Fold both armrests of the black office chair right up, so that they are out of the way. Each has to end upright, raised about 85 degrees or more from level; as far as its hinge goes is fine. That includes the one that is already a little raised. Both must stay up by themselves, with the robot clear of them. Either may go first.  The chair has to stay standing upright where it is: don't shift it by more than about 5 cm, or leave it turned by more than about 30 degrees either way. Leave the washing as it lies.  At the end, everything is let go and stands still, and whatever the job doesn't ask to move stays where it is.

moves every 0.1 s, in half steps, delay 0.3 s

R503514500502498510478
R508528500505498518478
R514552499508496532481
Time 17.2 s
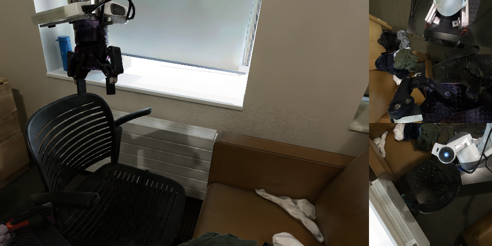C529 R450567384510593465412525541088e400462304

R518570501513494545492
R521580501513492550500
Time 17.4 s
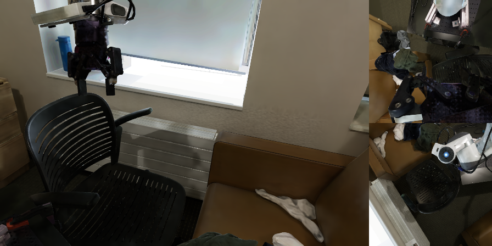C529 R451568384509593465412524540079e400462304

R524584503513492553500
R523584505515492555500
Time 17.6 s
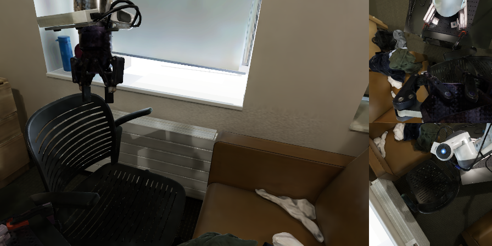C529 R451571383503594467409516539065e402461306

R522584509515494555500
R524582512515494555500
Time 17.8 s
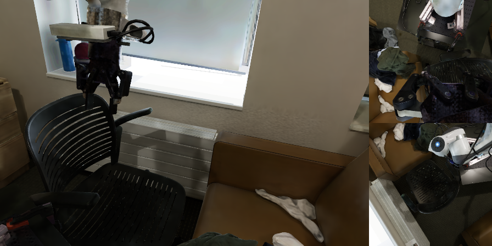C529 R453577382491595469407503537066e406461309

R526580516515494552500
R529580519515492552500
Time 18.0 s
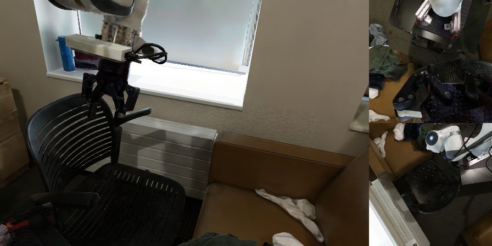C529 R454583381478593471407489535066e411461313

R529580519515492552500
R526580516515492555500
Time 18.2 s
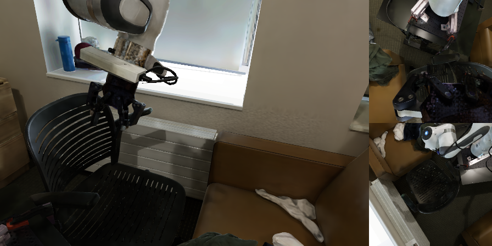C529 R454589381466590474409476533066e417462319

R523578513512492558500
R522576512512492558500
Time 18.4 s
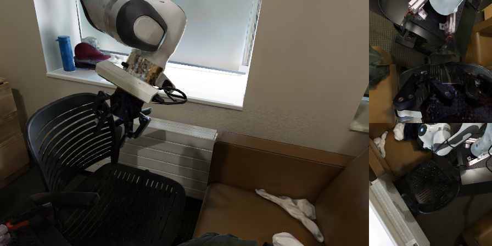C529 R456596381456587476412464530066e423463325

R523578513512492558500
R520578513512494558500
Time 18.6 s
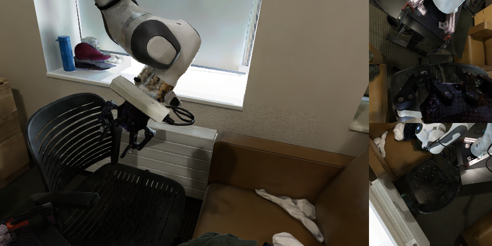C529 R457602380446581478417452527066e430467333

R517578514513494559500
R515578514515494557500
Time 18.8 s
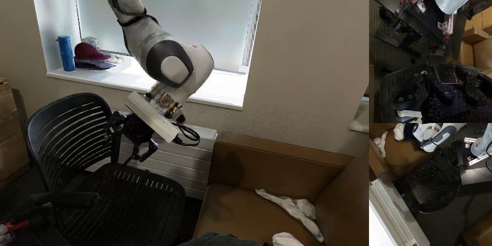C529 R458608380436574478423440524066e438471339

R512580517515494557500
R506576517515494557500
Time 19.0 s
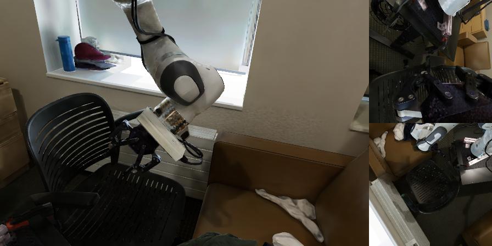C529 R458613379427565479432430521066e447478345

R503568517513496553500
R503556517512496543500
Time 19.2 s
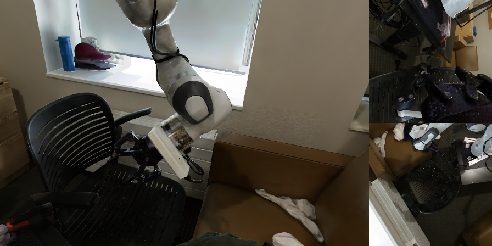C529 R459619378420555479441421517066e455487350

R502544518511498535500
R499530518510500528500
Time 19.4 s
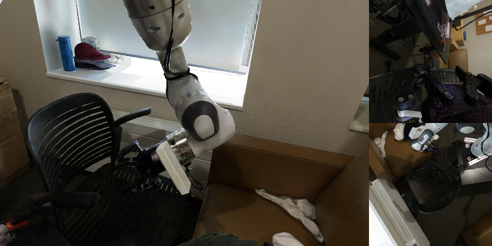C529 R458625378413545478452414514066e462496353

R498518517508500521500
R499512516506502517500
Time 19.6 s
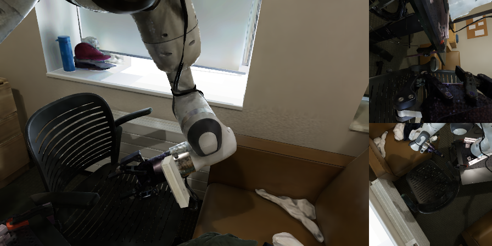C529 R457630378410536478460409512066e467505355

R499508513506502514500
R500506511506502514500
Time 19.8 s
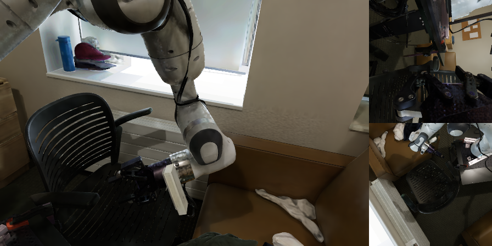C529 R457634378408531477466407510066e470510356

R500506508505502515500
R500506508505502515500
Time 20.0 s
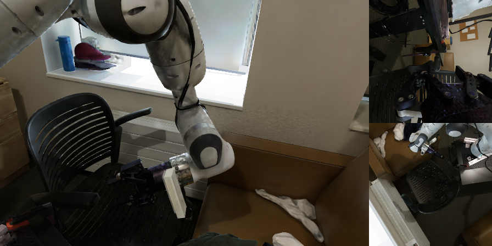C529 R456635378407529477468406509066e471513357

R503504508505502513500
R503500508505502510500
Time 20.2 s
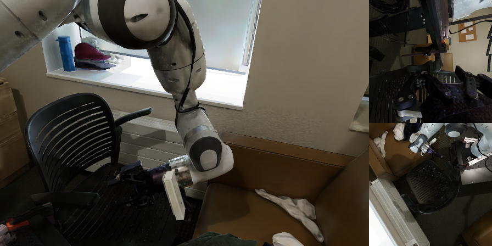C529 R455636378407527477470405508066e472515357

R506496508505502507500
R507492510503502506500
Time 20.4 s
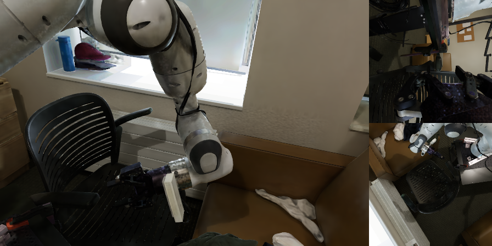C529 R455637378406525477473404508066e473517357

R507490510503502506500
R506488508503502506500
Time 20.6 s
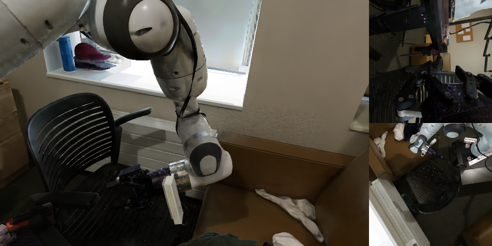C529 R454638378406524477474404507066e473519357

R506492505
R504496504
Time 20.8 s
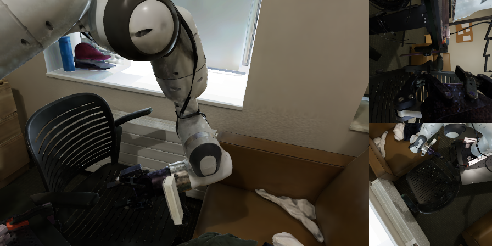C529 R455638378406524477474404507066e473519357

hold
hold
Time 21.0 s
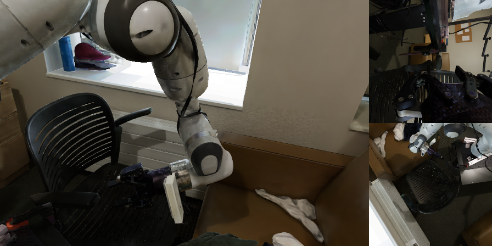C529 R455637379405523477475403506066e473519357

hold
hold
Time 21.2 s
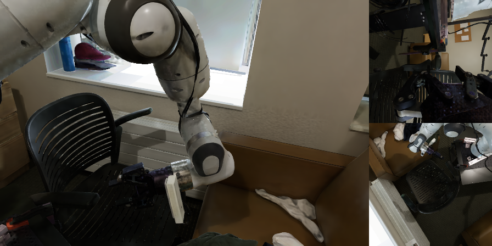C529 R456637379405522478476403506066e474519356

hold
hold
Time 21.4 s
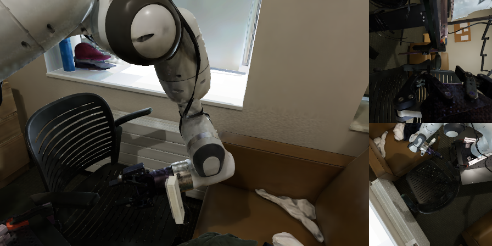C529 R456637379405522478476403506066e474520356

hold
R471508493
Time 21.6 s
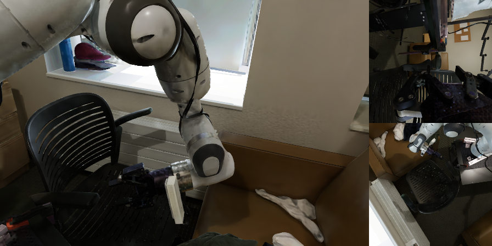C529 R455637379405522478477403506066e474520356

R444518486499500501500
R417528480
R427528484
R426528483
R427524481501502496500
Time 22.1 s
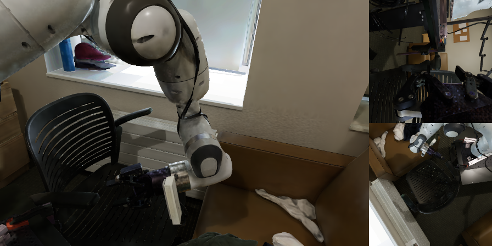C529 R452637379405520478478403506066e474520357

R439520484
R450514483
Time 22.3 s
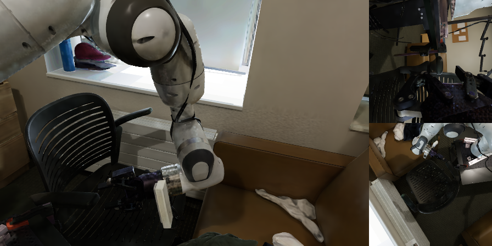C529 R447639378404518478480402507066e474520357

R470508488501500493460
R483504492501500493460
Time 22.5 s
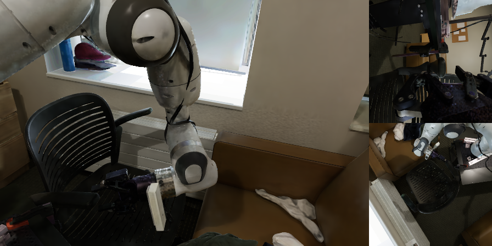C529 R442641377404518478481402507066e473520358

R488502495501500493460
R490502496503500491460
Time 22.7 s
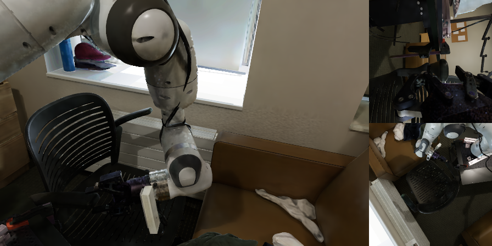C529 R439642376404517478481402507065e473520358

R490502496503500491460
R490502496501500493468
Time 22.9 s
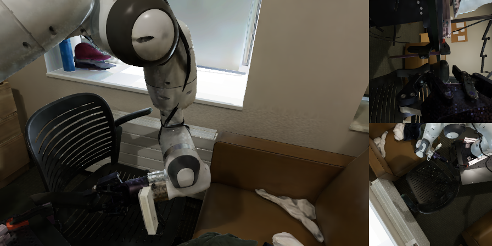C529 R438642376404517478482402507047e473520358

R491498495501500493475
R491498495500500494475
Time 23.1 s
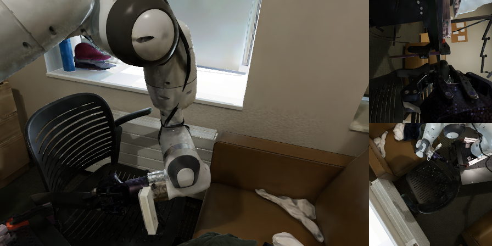C529 R438642376404517478481402506028e473520358

R493498496500500497476
R496498496
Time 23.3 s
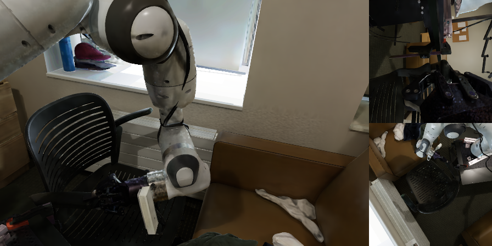C529 R438642376404519478480402506024e473519358

R498498496
R500498494
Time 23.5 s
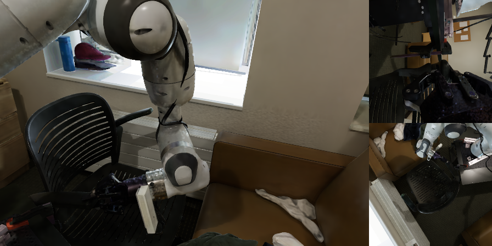C529 R438643376404521479478403506024e472518358

R501498496
R500490497497500494490
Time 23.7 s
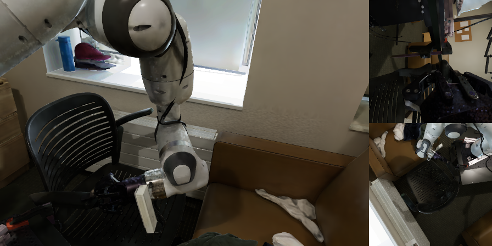C529 R437643376405521479477403506024e472517358

R497480500495498487490
R495466506493498475490
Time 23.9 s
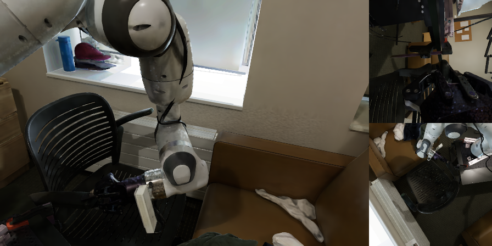C529 R437643376405521479477403506024e471517358

R490452510490498466490
R484434515487500455490
R479424519487500447490
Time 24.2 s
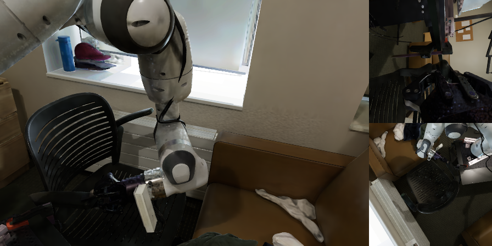C529 R437642376405524479474404506023e470515359

R474420522485502443490
R470420527487502441490
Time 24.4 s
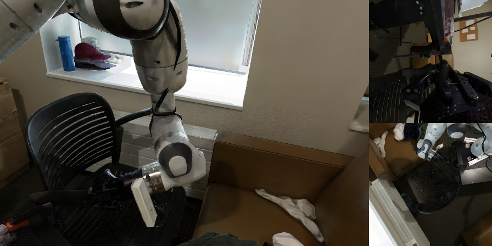C529 R436640376407530477468406507023e467509359

R467424530488504440490
R464428532489506438490
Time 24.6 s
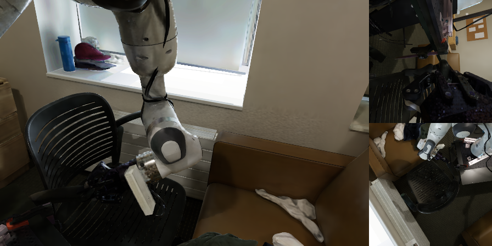C529 R435635376411539475458410509023e461499358

R462434535491506437490
R462438538491506437490
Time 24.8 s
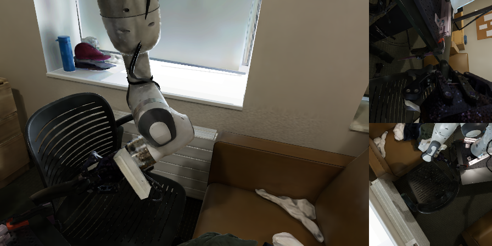C529 R432630377418550473446417512023e452489355

R460444540491506437490
R463448542492504435490
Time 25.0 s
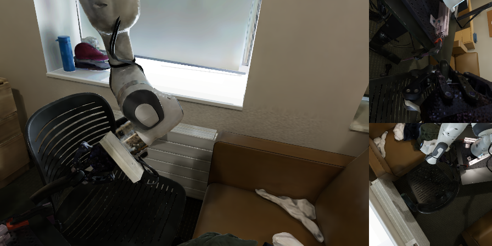C529 R428625378425559471436425514023e443480352

R463454545493502434490
R464458548492502432490
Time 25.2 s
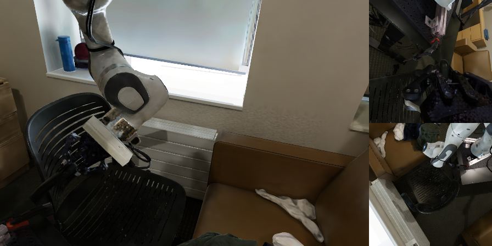C529 R424620379433567469427434516023e434473347

R462464550495502432490
R462468552495500432490
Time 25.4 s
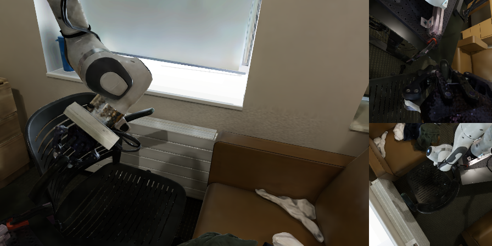C529 R419616380442574467419444518023e427469341

R458474551495500432490
R457480550496502434490
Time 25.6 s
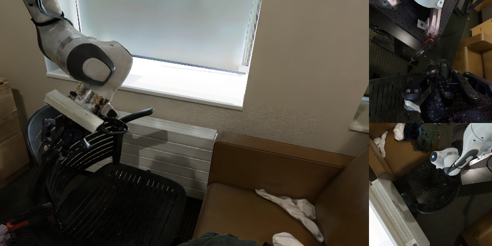C529 R414612382452580464412456520023e420465336

R451486550496502434490
R447492549495502435490
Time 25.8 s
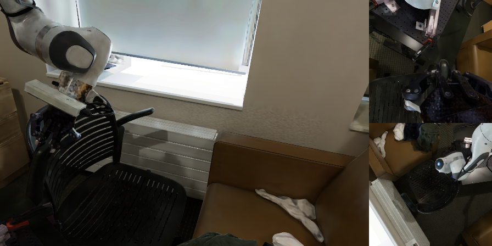C529 R409610383464585461407470520023e415464332

R441498549495504441490
R442504547494506448490
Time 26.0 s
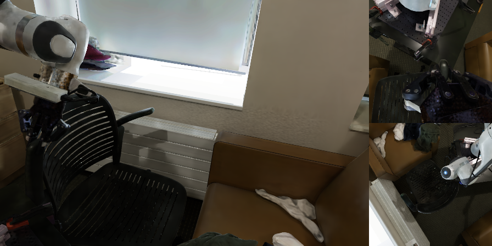C529 R404608385477588459403484519024e411463329

R446506546494508456490
R462508541495508468490
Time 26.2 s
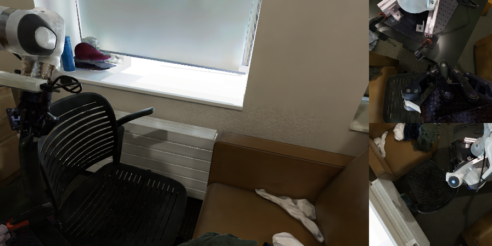C529 R399607386491590458402499518024e409463329

R466510539493510475490
R467512538495510479490
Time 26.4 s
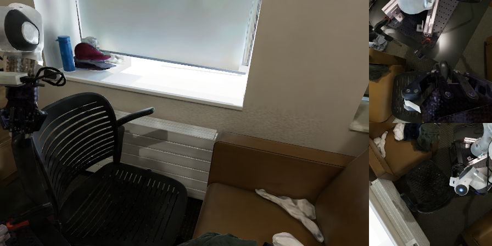C529 R394606388502590457402510516024e407463330

R467512538495508479490
R467512538496508480490
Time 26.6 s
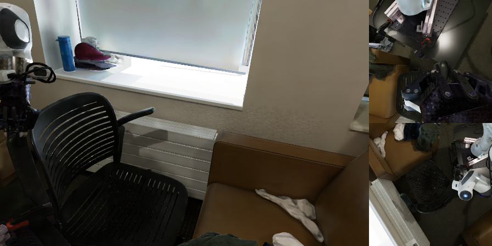C529 R392607388509590456403517516024e406464333

R469514537497506483490
R473512535498506487490
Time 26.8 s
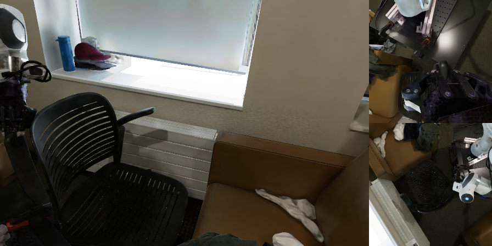C529 R390607389512589455404521517024e406465335

R473514535498506487490
R470514535498506487490
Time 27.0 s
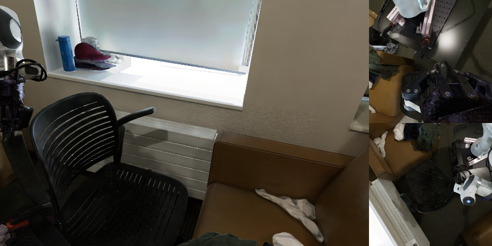C529 R388607389515588454405525517024e406465337

R470514535498506487490
R474514533500506492540
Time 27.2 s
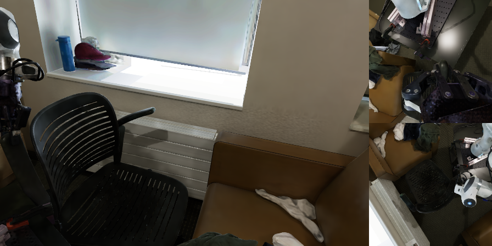C529 R387607390517587454405527517024e406466339

R479512532500506494540
R483512530500504494540
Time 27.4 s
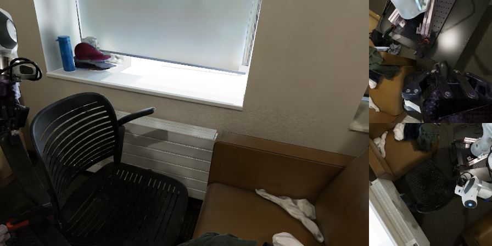C529 R386608390519587453406529517024e406466340

R486508533501504496533
R487504537503502494523
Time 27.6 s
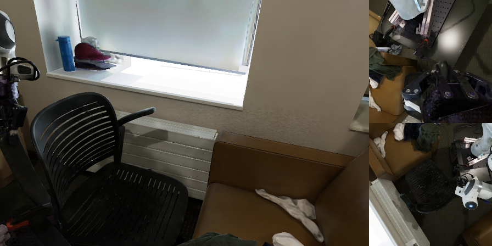C529 R385608390519586453406531517028e405467341

R490500534503502497513
R494498527
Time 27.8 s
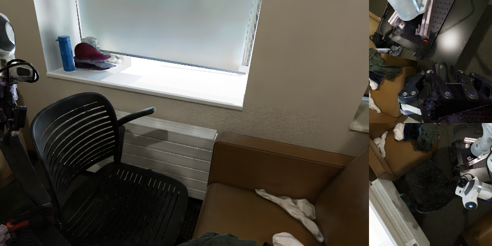C529 R385609390520586452407531518047e405468343

R499496516
R503494506
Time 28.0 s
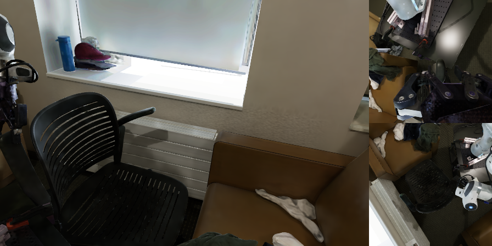C529 R384610392520586453407532519064e406468344

R504494498
R504496496
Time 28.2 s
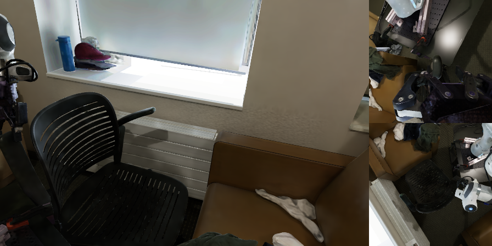C529 R383610394520586453407532519066e406469346

R504496496
R504498496
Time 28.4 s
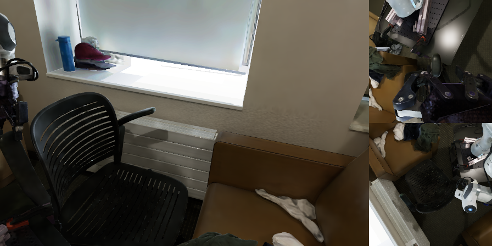C529 R383610395520586453407532519066e406469347

R503498497
R503498497
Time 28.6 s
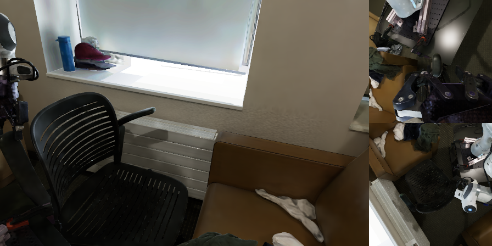C529 R383610395520586453407533519066e406469347

R503498497
R503498497
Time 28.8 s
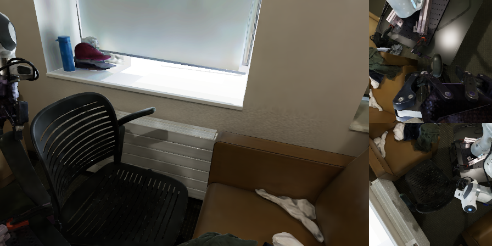C529 R383609394520586453407533519066e406469347

R503498497
R503498497
R503498497
R503498497
R503498497
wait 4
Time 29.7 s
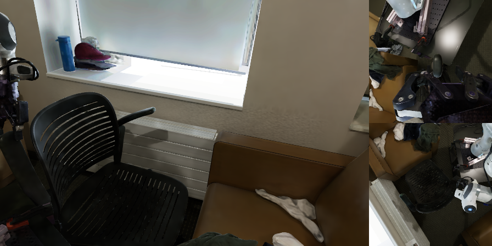C529 R383609394520586453408533519066e406469346

hold
hold
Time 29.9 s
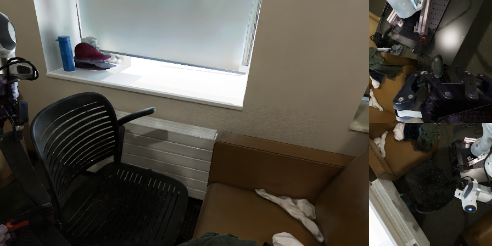C529 R383609394521586453408533519066e406469346

R492472517
R487444534
R501416564510504510500
R515398587519508518500
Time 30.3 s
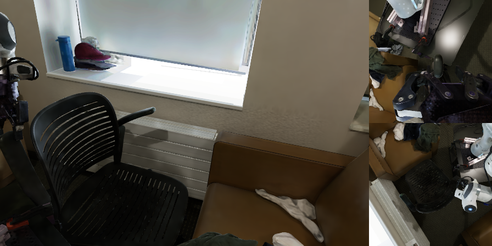C529 R384609394521586453408533519066e406469346

R539416585522510523500
R555442573524510525500
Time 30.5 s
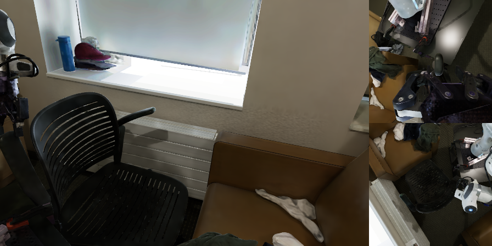C529 R384606396521586454407533519066e406468344

R563468564522510526500
R543492548518510522500
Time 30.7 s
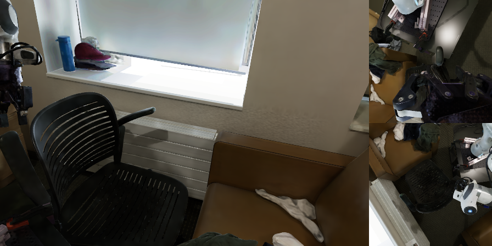C529 R385599403518589459407528522066e406467340

R545506542519510521500
R548514545521510522500
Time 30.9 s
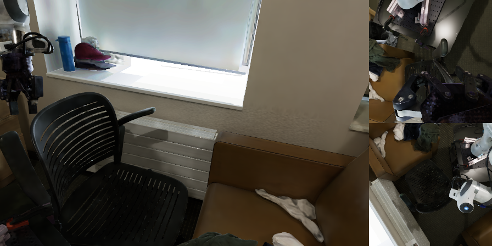C529 R391594409512592463406522525066e407465336

R557514550525510523500
R547512541521508519500
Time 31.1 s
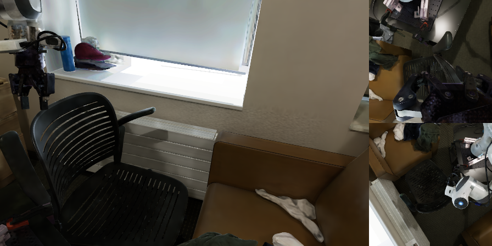C529 R396592412507594467405517527066e408464334

R552512541521508519500
R554514545522508520500
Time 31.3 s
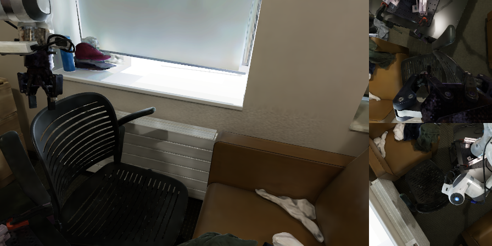C529 R400593415503596472405511530066e409464334

R563516550525510523500
R551514542521510519500
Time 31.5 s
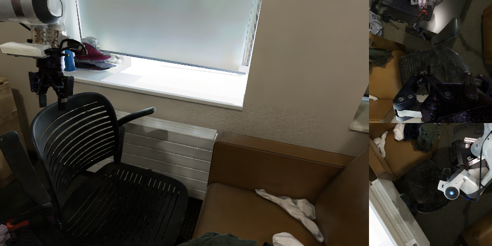C529 R405594418498597476405506531066e411464333

R554516545521510519500
R556520549522510520500
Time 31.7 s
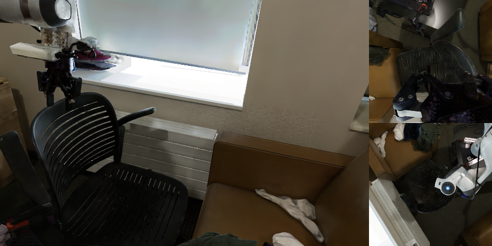C529 R410594421493598481406500533066e412464333

R564526557526510522500
R553526549519508518500
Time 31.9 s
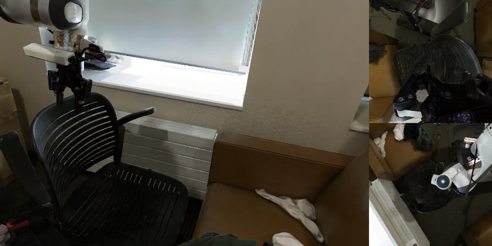C529 R415595424489598486406494535066e413464333

R557530550519508518500
R559530557521510519500
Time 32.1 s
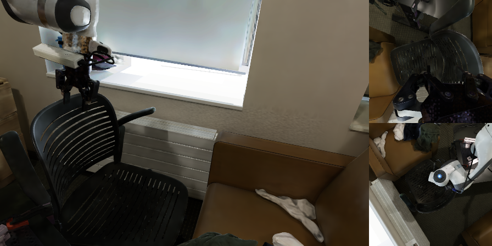C529 R419595426484598492407488536066e414464333

R568530568523510522500
R559528563519510518500
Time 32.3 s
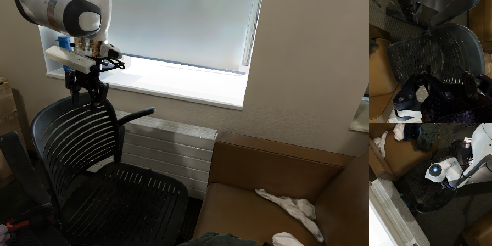C529 R425596429480598497408482536066e416465334

R563530567521510519500
R565532574522510520500
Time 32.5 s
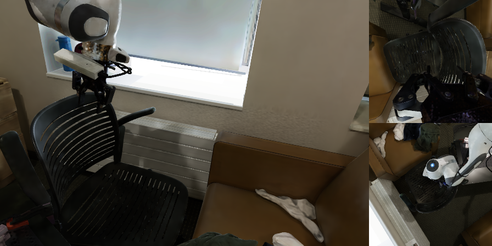C529 R429597431476597502410477537066e418465336

R574534579523510522500
R562532568519508518500
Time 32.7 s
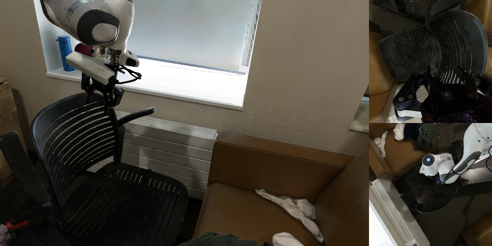C529 R434598434472596507412471537066e421466338

R565536571520510516500
R566538575521510519500
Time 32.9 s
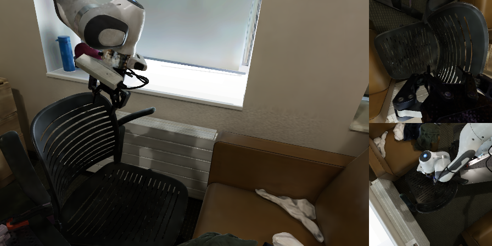C529 R438599437467594513414465537066e423468340

R574538582523510522500
R562536571519510518500
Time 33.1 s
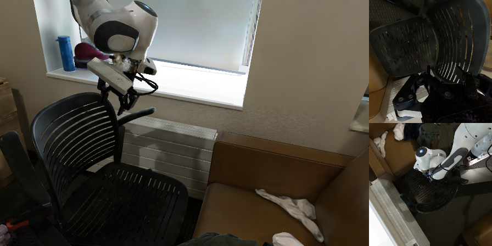C529 R443601440464592518416460536066e427469343

R561538573519508521500
R557538577521508522500
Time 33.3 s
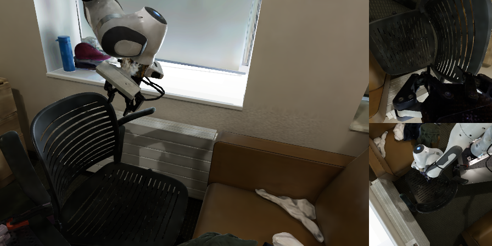C529 R447602444461589523418455535066e430471345

R563538585524508525500
R552534573519508521500
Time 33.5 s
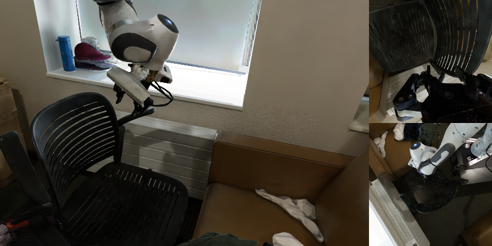C529 R453604447459586528420451535066e435474348

R552538576519508523500
R553540582521508525500
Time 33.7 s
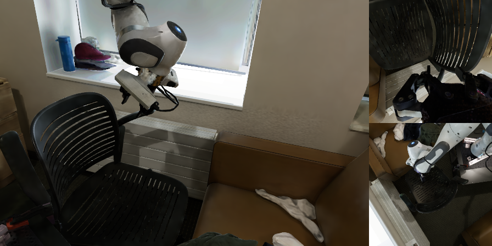C529 R457605451456583533423446533066e439477350

R557542591525510526500
R550540579521508522500
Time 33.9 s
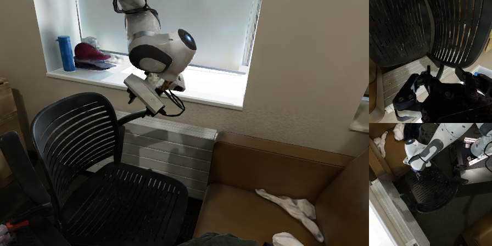C529 R461607455453580538425441532066e443480352

R550544582521508522500
R547546587522508523500
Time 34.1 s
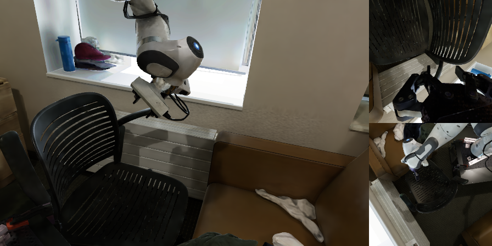C529 R465608459450576542429437530066e447484354

R548548599525510526500
R540544583521508522500
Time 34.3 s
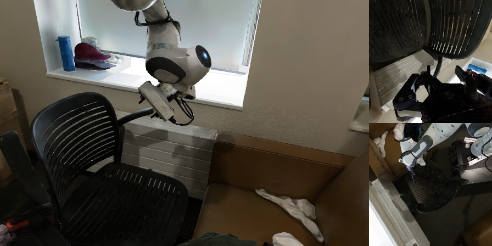C529 R469610463448572547432432528066e452489356

R536550588522508523500
R532552595524510525500
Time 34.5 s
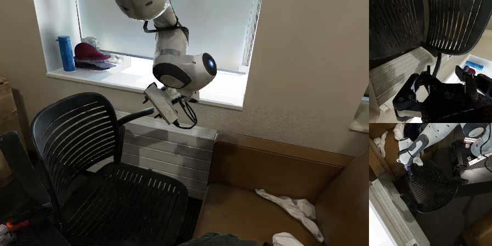C529 R472612468446567551435428525066e456494358

R529552601525510526500
R524550588521510522500
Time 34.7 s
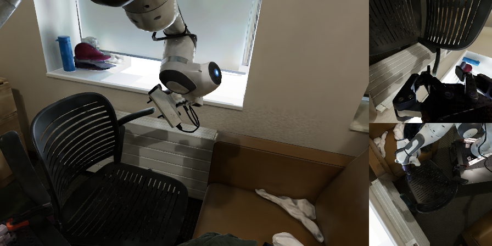C529 R475614473444562555439424522066e460500360

R516550580516508518500
R507546572513506515500
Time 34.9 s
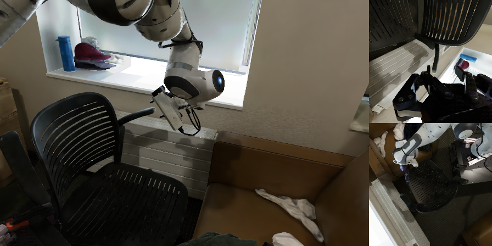C529 R476615479442556559442421519066e463506361

R501540566512506514500
R499538559509506514500
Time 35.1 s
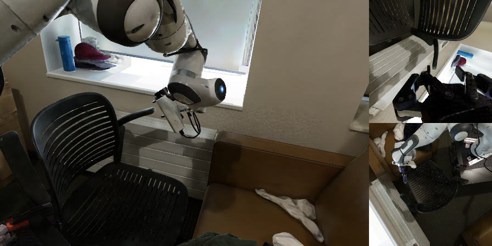C529 R478618484441551562446418516066e465512363

R498538550506504511500
R496538543505504510500
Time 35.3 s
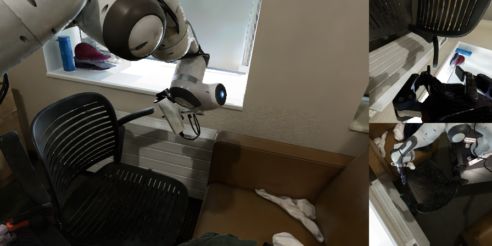C529 R478619488440548564448416514066e466517364

R494538538503504508500
R494536536503504508500
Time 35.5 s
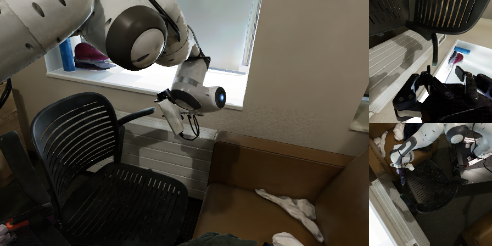C529 R478620491439545566450414512066e467521365

R493536534500504508500
R493536534500504508500
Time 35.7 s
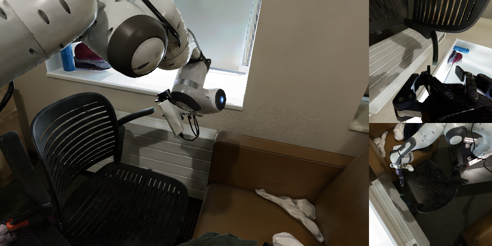C529 R478621493439544566451414511066e467524366

R493536529500504508500
R492534523499504507500
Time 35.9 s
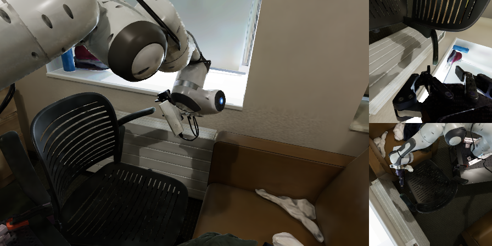C529 R478621495439542567451413510066e467526367

R494532516497504509500
R493530513497504509500
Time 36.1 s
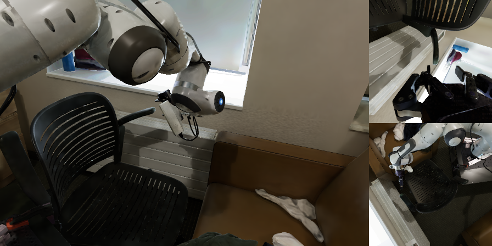C529 R478622496439542567451413509066e467528368

R495528512497504509500
R493528510496504507500
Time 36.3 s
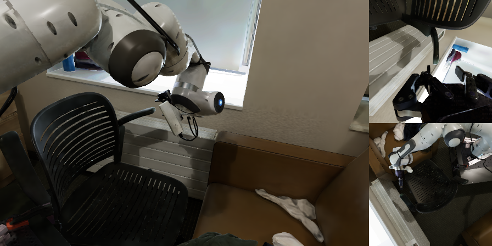C529 R478622497439541568451413509066e467529368

R495528509497502506500
R495522506
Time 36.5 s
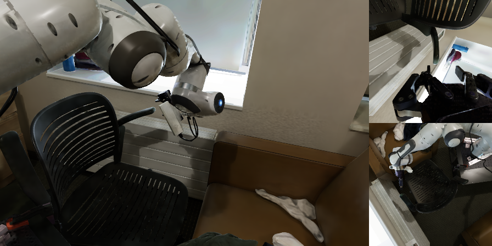C529 R478622498439541568452413509066e467529368

R499512504
hold
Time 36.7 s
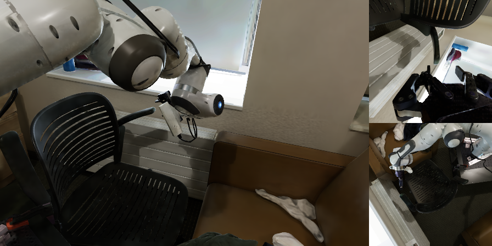C529 R478624498439540568454412510066e467531369

R504496498
R503494497
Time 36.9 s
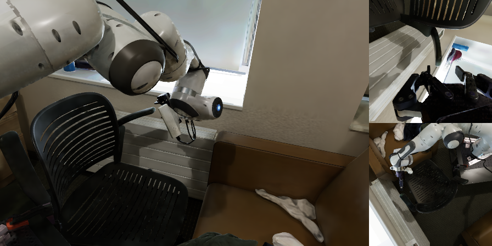C529 R477626499438539568455411510066e466533369

R501496496
R498498496
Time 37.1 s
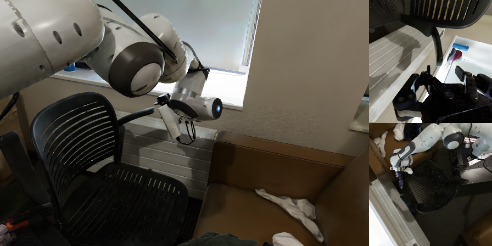C529 R477626499439539568455411510066e466534370

R498498496
R498498496
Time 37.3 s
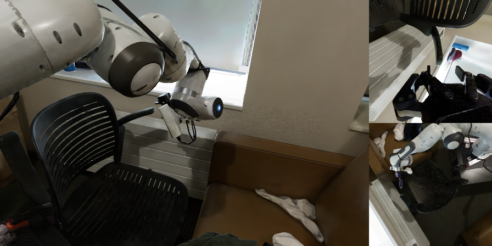C529 R478626499439539568455411510066e466534370

R498498496
R498498496
R498498496
R478512515
R460524534
R444536554499502501500
R454538553
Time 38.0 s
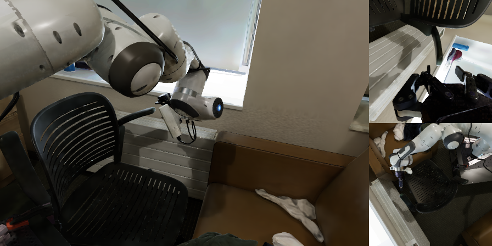C529 R477626499439539568455411510066e466534370

R463544561500506500500
R470546565501508499500
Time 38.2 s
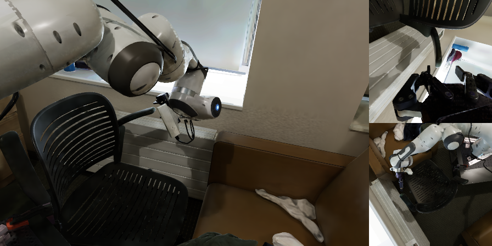C529 R474626501437539567455411510066e465534371

R484538559501508499500
R492534550503508497500
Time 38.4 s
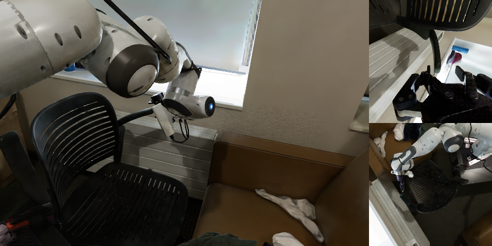C529 R469628504436540566455411510066e463536373

R504526537503508497460
R515520525503508497460
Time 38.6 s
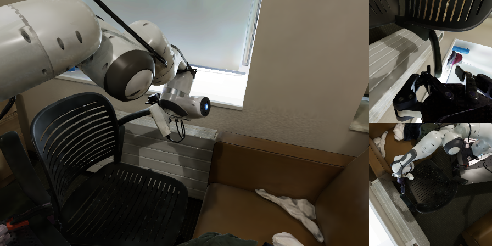C529 R465630507436540566456411511066e460539375

R521516519501508499460
R520514516501508499460
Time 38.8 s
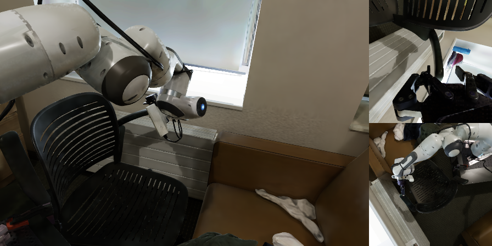C529 R463632509436540566456411510064e459542376

R515512516501508499460
R511504518503506500468
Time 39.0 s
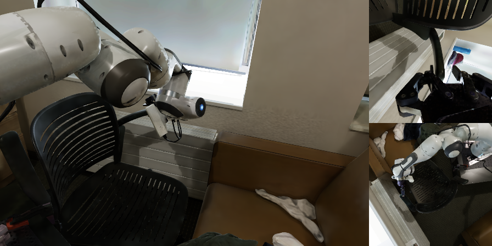C529 R463632510437540566455411510047e458543377

R508498518503506500474
R506498517503504500474
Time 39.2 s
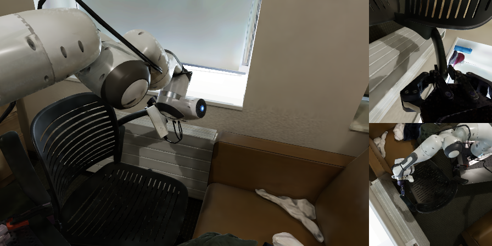C529 R464634510437540567455411511029e458544377

R506498514503504500474
R506498511
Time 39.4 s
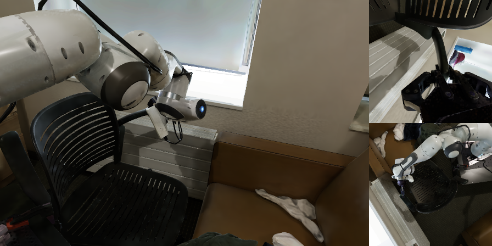C529 R464634510438540567455411511026e458545377

R506498508
R506498505
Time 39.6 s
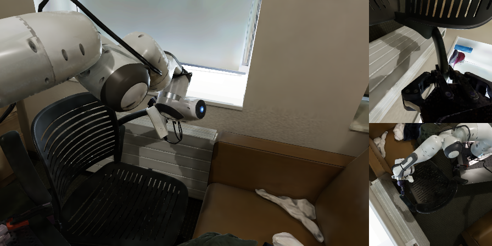C529 R464634511438540568455411511026e458546377

R503498503
R498488493498500493490
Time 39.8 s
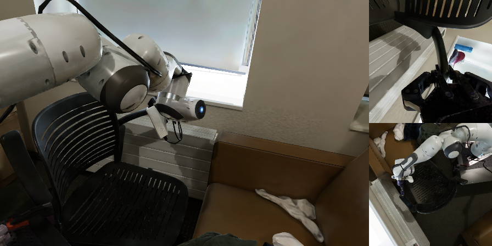C529 R464634512438540568455411511026e458546377

R495480485497500486490
R486468474495500473490
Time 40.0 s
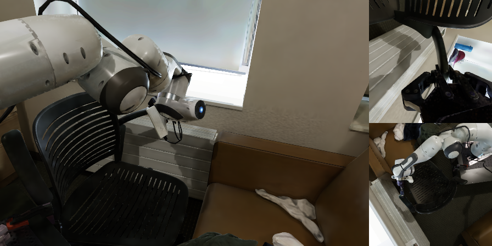C529 R465634512439539569455411511026e458547377

R479454458490498464490
R463438457488494454490
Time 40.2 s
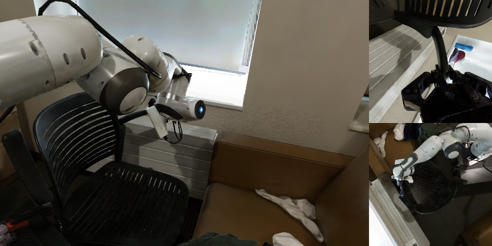C529 R465634513440540569455411511026e458547377

R452430458485494448490
R443428458484492444490
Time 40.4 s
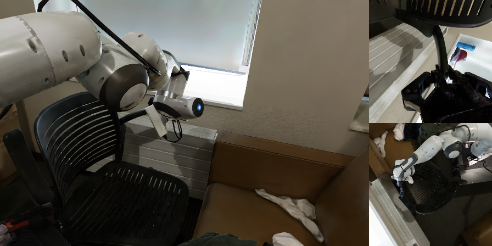C529 R465634514443543570451414513025e457543377

R439430460482492443490
R436436460481492444490
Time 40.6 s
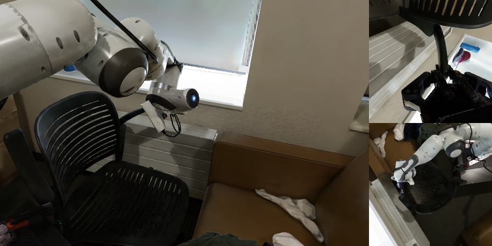C529 R463630514448549570443419514025e456536378

R438442458480492446490
R443450458480494446490
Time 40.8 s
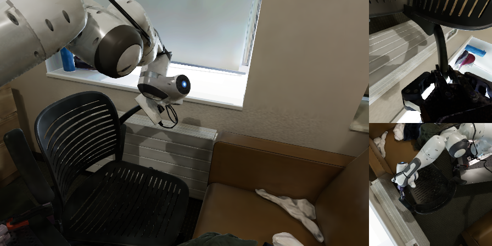C529 R459625515455557569433428516025e452527379

R450458457478496447490
R457464455478496447490
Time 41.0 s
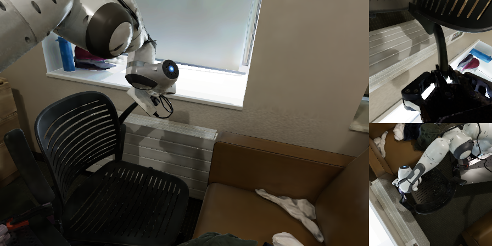C529 R454621516463565567424438518025e446520380

R463470455478498447490
R466476455478500447490
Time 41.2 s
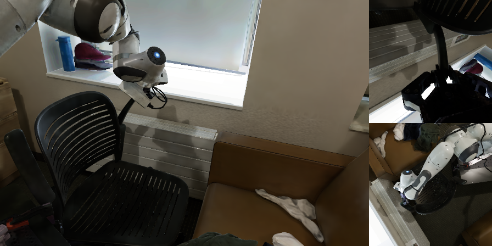C529 R449617518471571565416449518025e439514382

R471480454480500446490
R474484454480502446490
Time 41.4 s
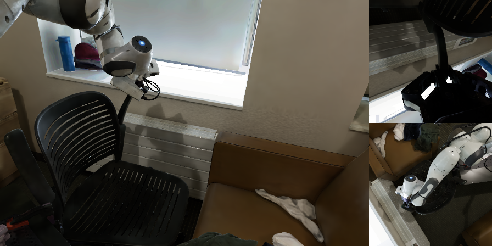C529 R444614519480576562410461519025e431511383

R478488453480502446490
R476492456481504447490
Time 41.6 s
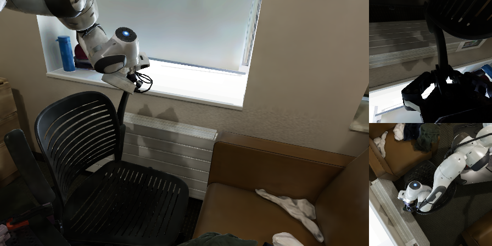C529 R438612520490580560406474520025e421509384

R473494461481504447490
R500498462484506461490
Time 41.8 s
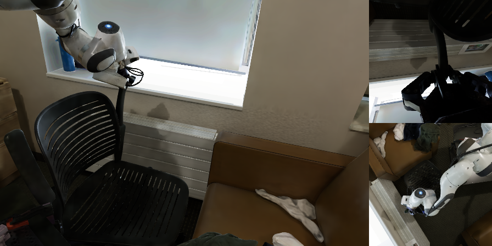C529 R432610521500582557403487519025e410509385

R510500466485508467490
R520502470485510469490
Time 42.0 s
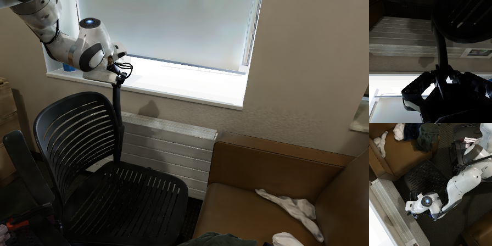C529 R425610521510583555402500519025e399509384

R533502473486512474490
R540502474486512479490
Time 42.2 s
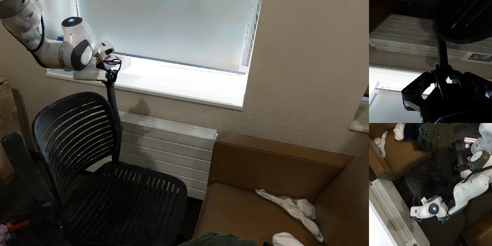C529 R418610521518582554402510517025e390512383

R554500474488512486540
R564500472490512490540
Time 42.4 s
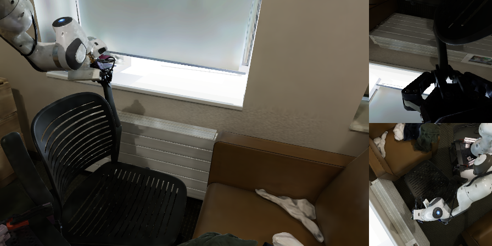C529 R415610521523581553403517517025e385514382

R568498471491512495540
R572500469488512495531
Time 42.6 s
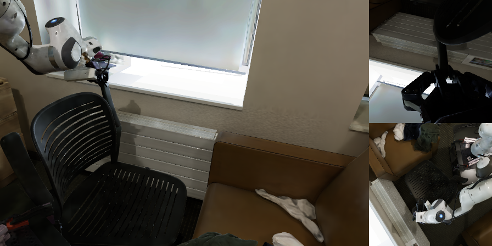C529 R412610521527581553404522516025e381515382

R575502469488510495521
R575502469488510495512
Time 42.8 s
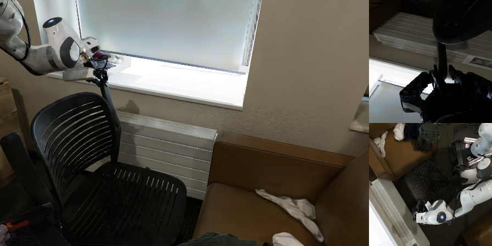C529 R411610521528580553404522517039e380516381

R564502472491508495500
R543504477494506497500
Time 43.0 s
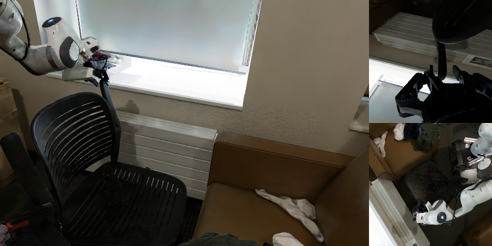C529 R412610521528580552404522518059e380516381

R523506481
R515506481
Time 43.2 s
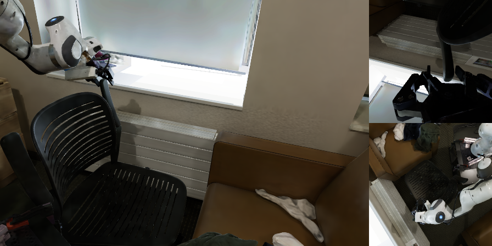C529 R416609520531581550405524519066e381516381

R511504485
R505500488
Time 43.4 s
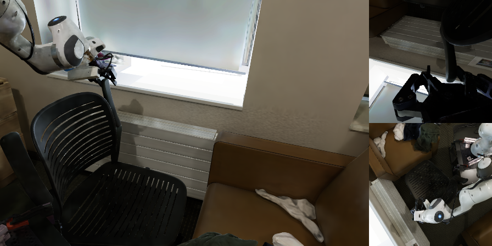C529 R419609519532581549405525520066e381516382

R500496494
R496494499
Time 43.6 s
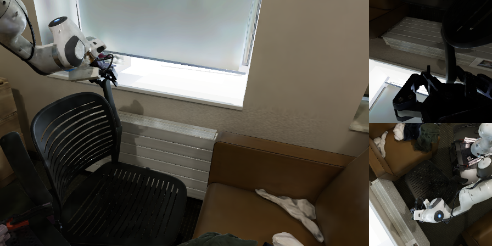C529 R420610518532581548406525521066e381516382

R481462482499498501522
R469432466500498500522
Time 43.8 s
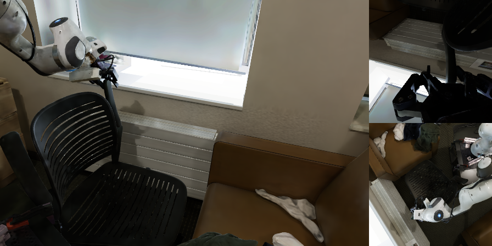C529 R421611517533582548406526521066e381515381

R453396445501498501519
R438374429500498503509
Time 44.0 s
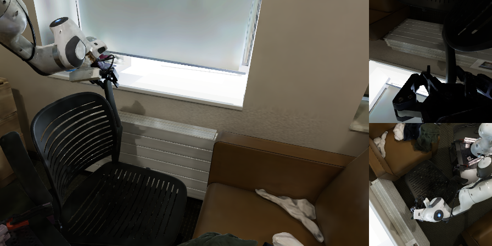C529 R421610517533582547406526521067e381514381

R428366416
R429366409
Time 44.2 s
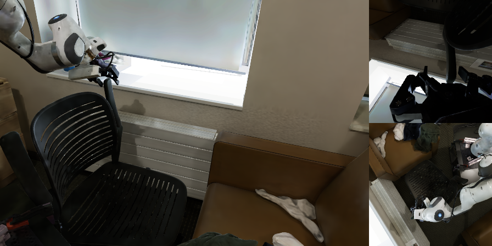C529 R421606515533581548406527521083e380511379

R447408431
R464448456
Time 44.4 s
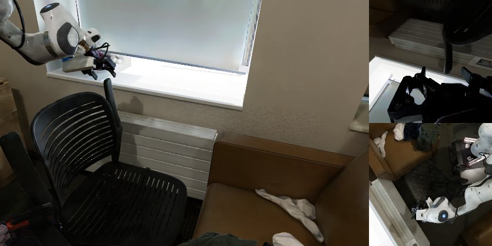C529 R418596511534581548406527520088e378503374

R481480482
R492492500
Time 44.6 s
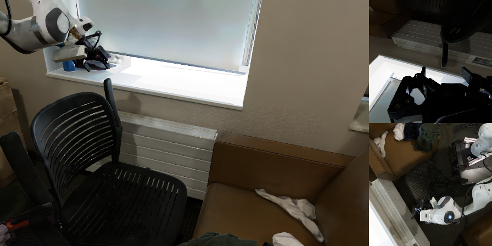C529 R413587505533582547406527520088e376496367

R490492510
R486488515507500498500
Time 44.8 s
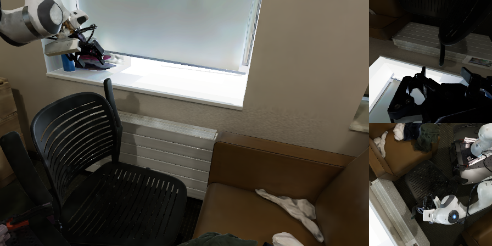C529 R411583501532583546405525520088e375491363

R485486516507500498500
R489488517506500497500
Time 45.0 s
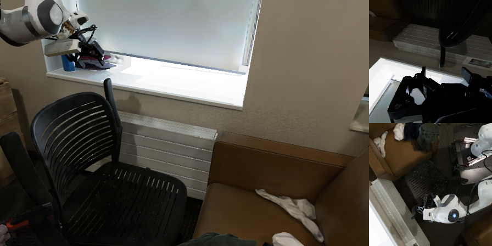C529 R411584499532583545405525520088e376490362

R496492516
R501494514
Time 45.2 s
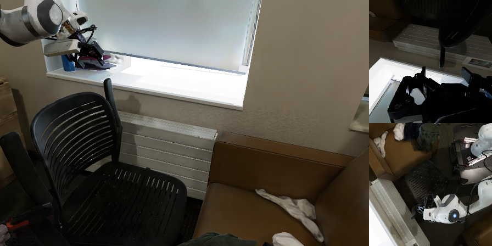C529 R411583499532583546405525520088e375490362

R505498513
R505500510
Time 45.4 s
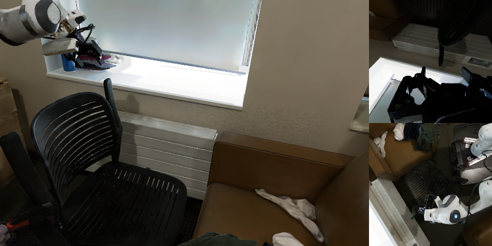C529 R409583500532583546405525520088e375490361

R502502507
R500504506
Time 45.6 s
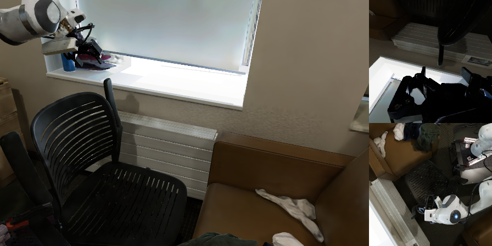C529 R409582500532582547405525520088e375490361

hold
hold
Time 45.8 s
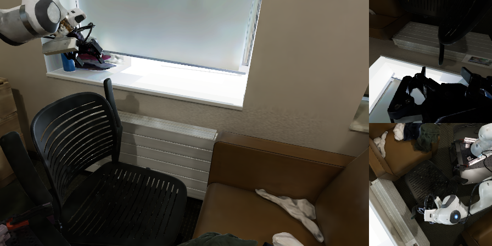C529 R410582501532582547406525521088e374490362

hold
hold
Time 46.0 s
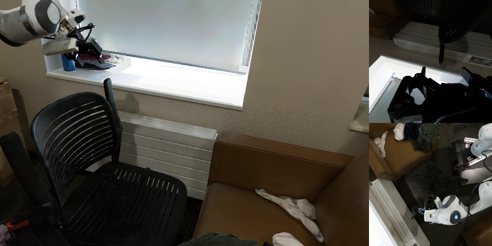C529 R409582501533582548406526521088e374491362

hold
hold
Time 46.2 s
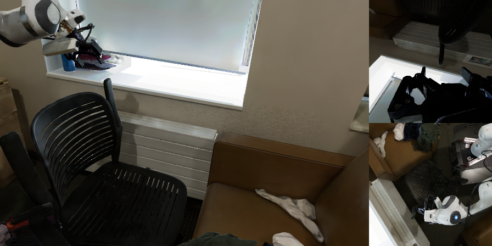C529 R409582501533581548406526521088e374491362

hold
hold
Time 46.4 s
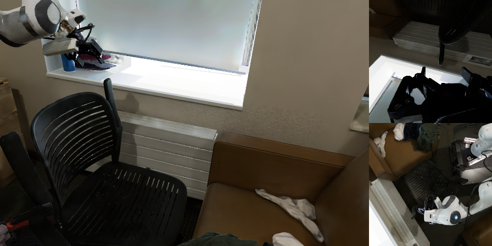C529 R410582501533581548406526521088e374491362

hold
hold
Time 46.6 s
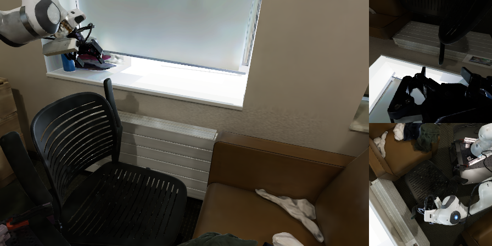C529 R410582501533581548406526521088e374491362

hold
hold
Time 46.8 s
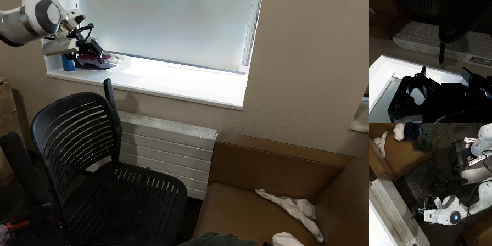C529 R410582501533581548406526521088e374491362

hold
hold
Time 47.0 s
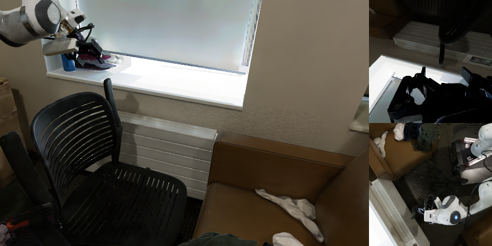C529 R410582501533581548406526521088e374491362

hold
hold
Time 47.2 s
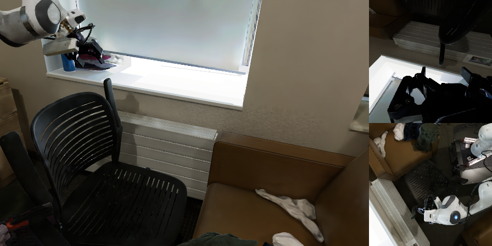C529 R410582501533581548406526521088e374491362

hold
hold
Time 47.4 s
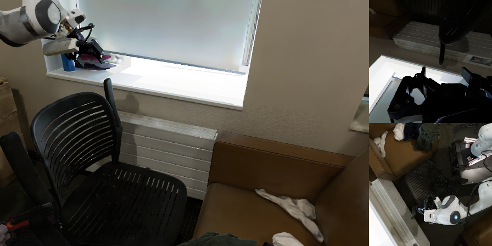C529 R410582501533581548406526521088e374491362

done
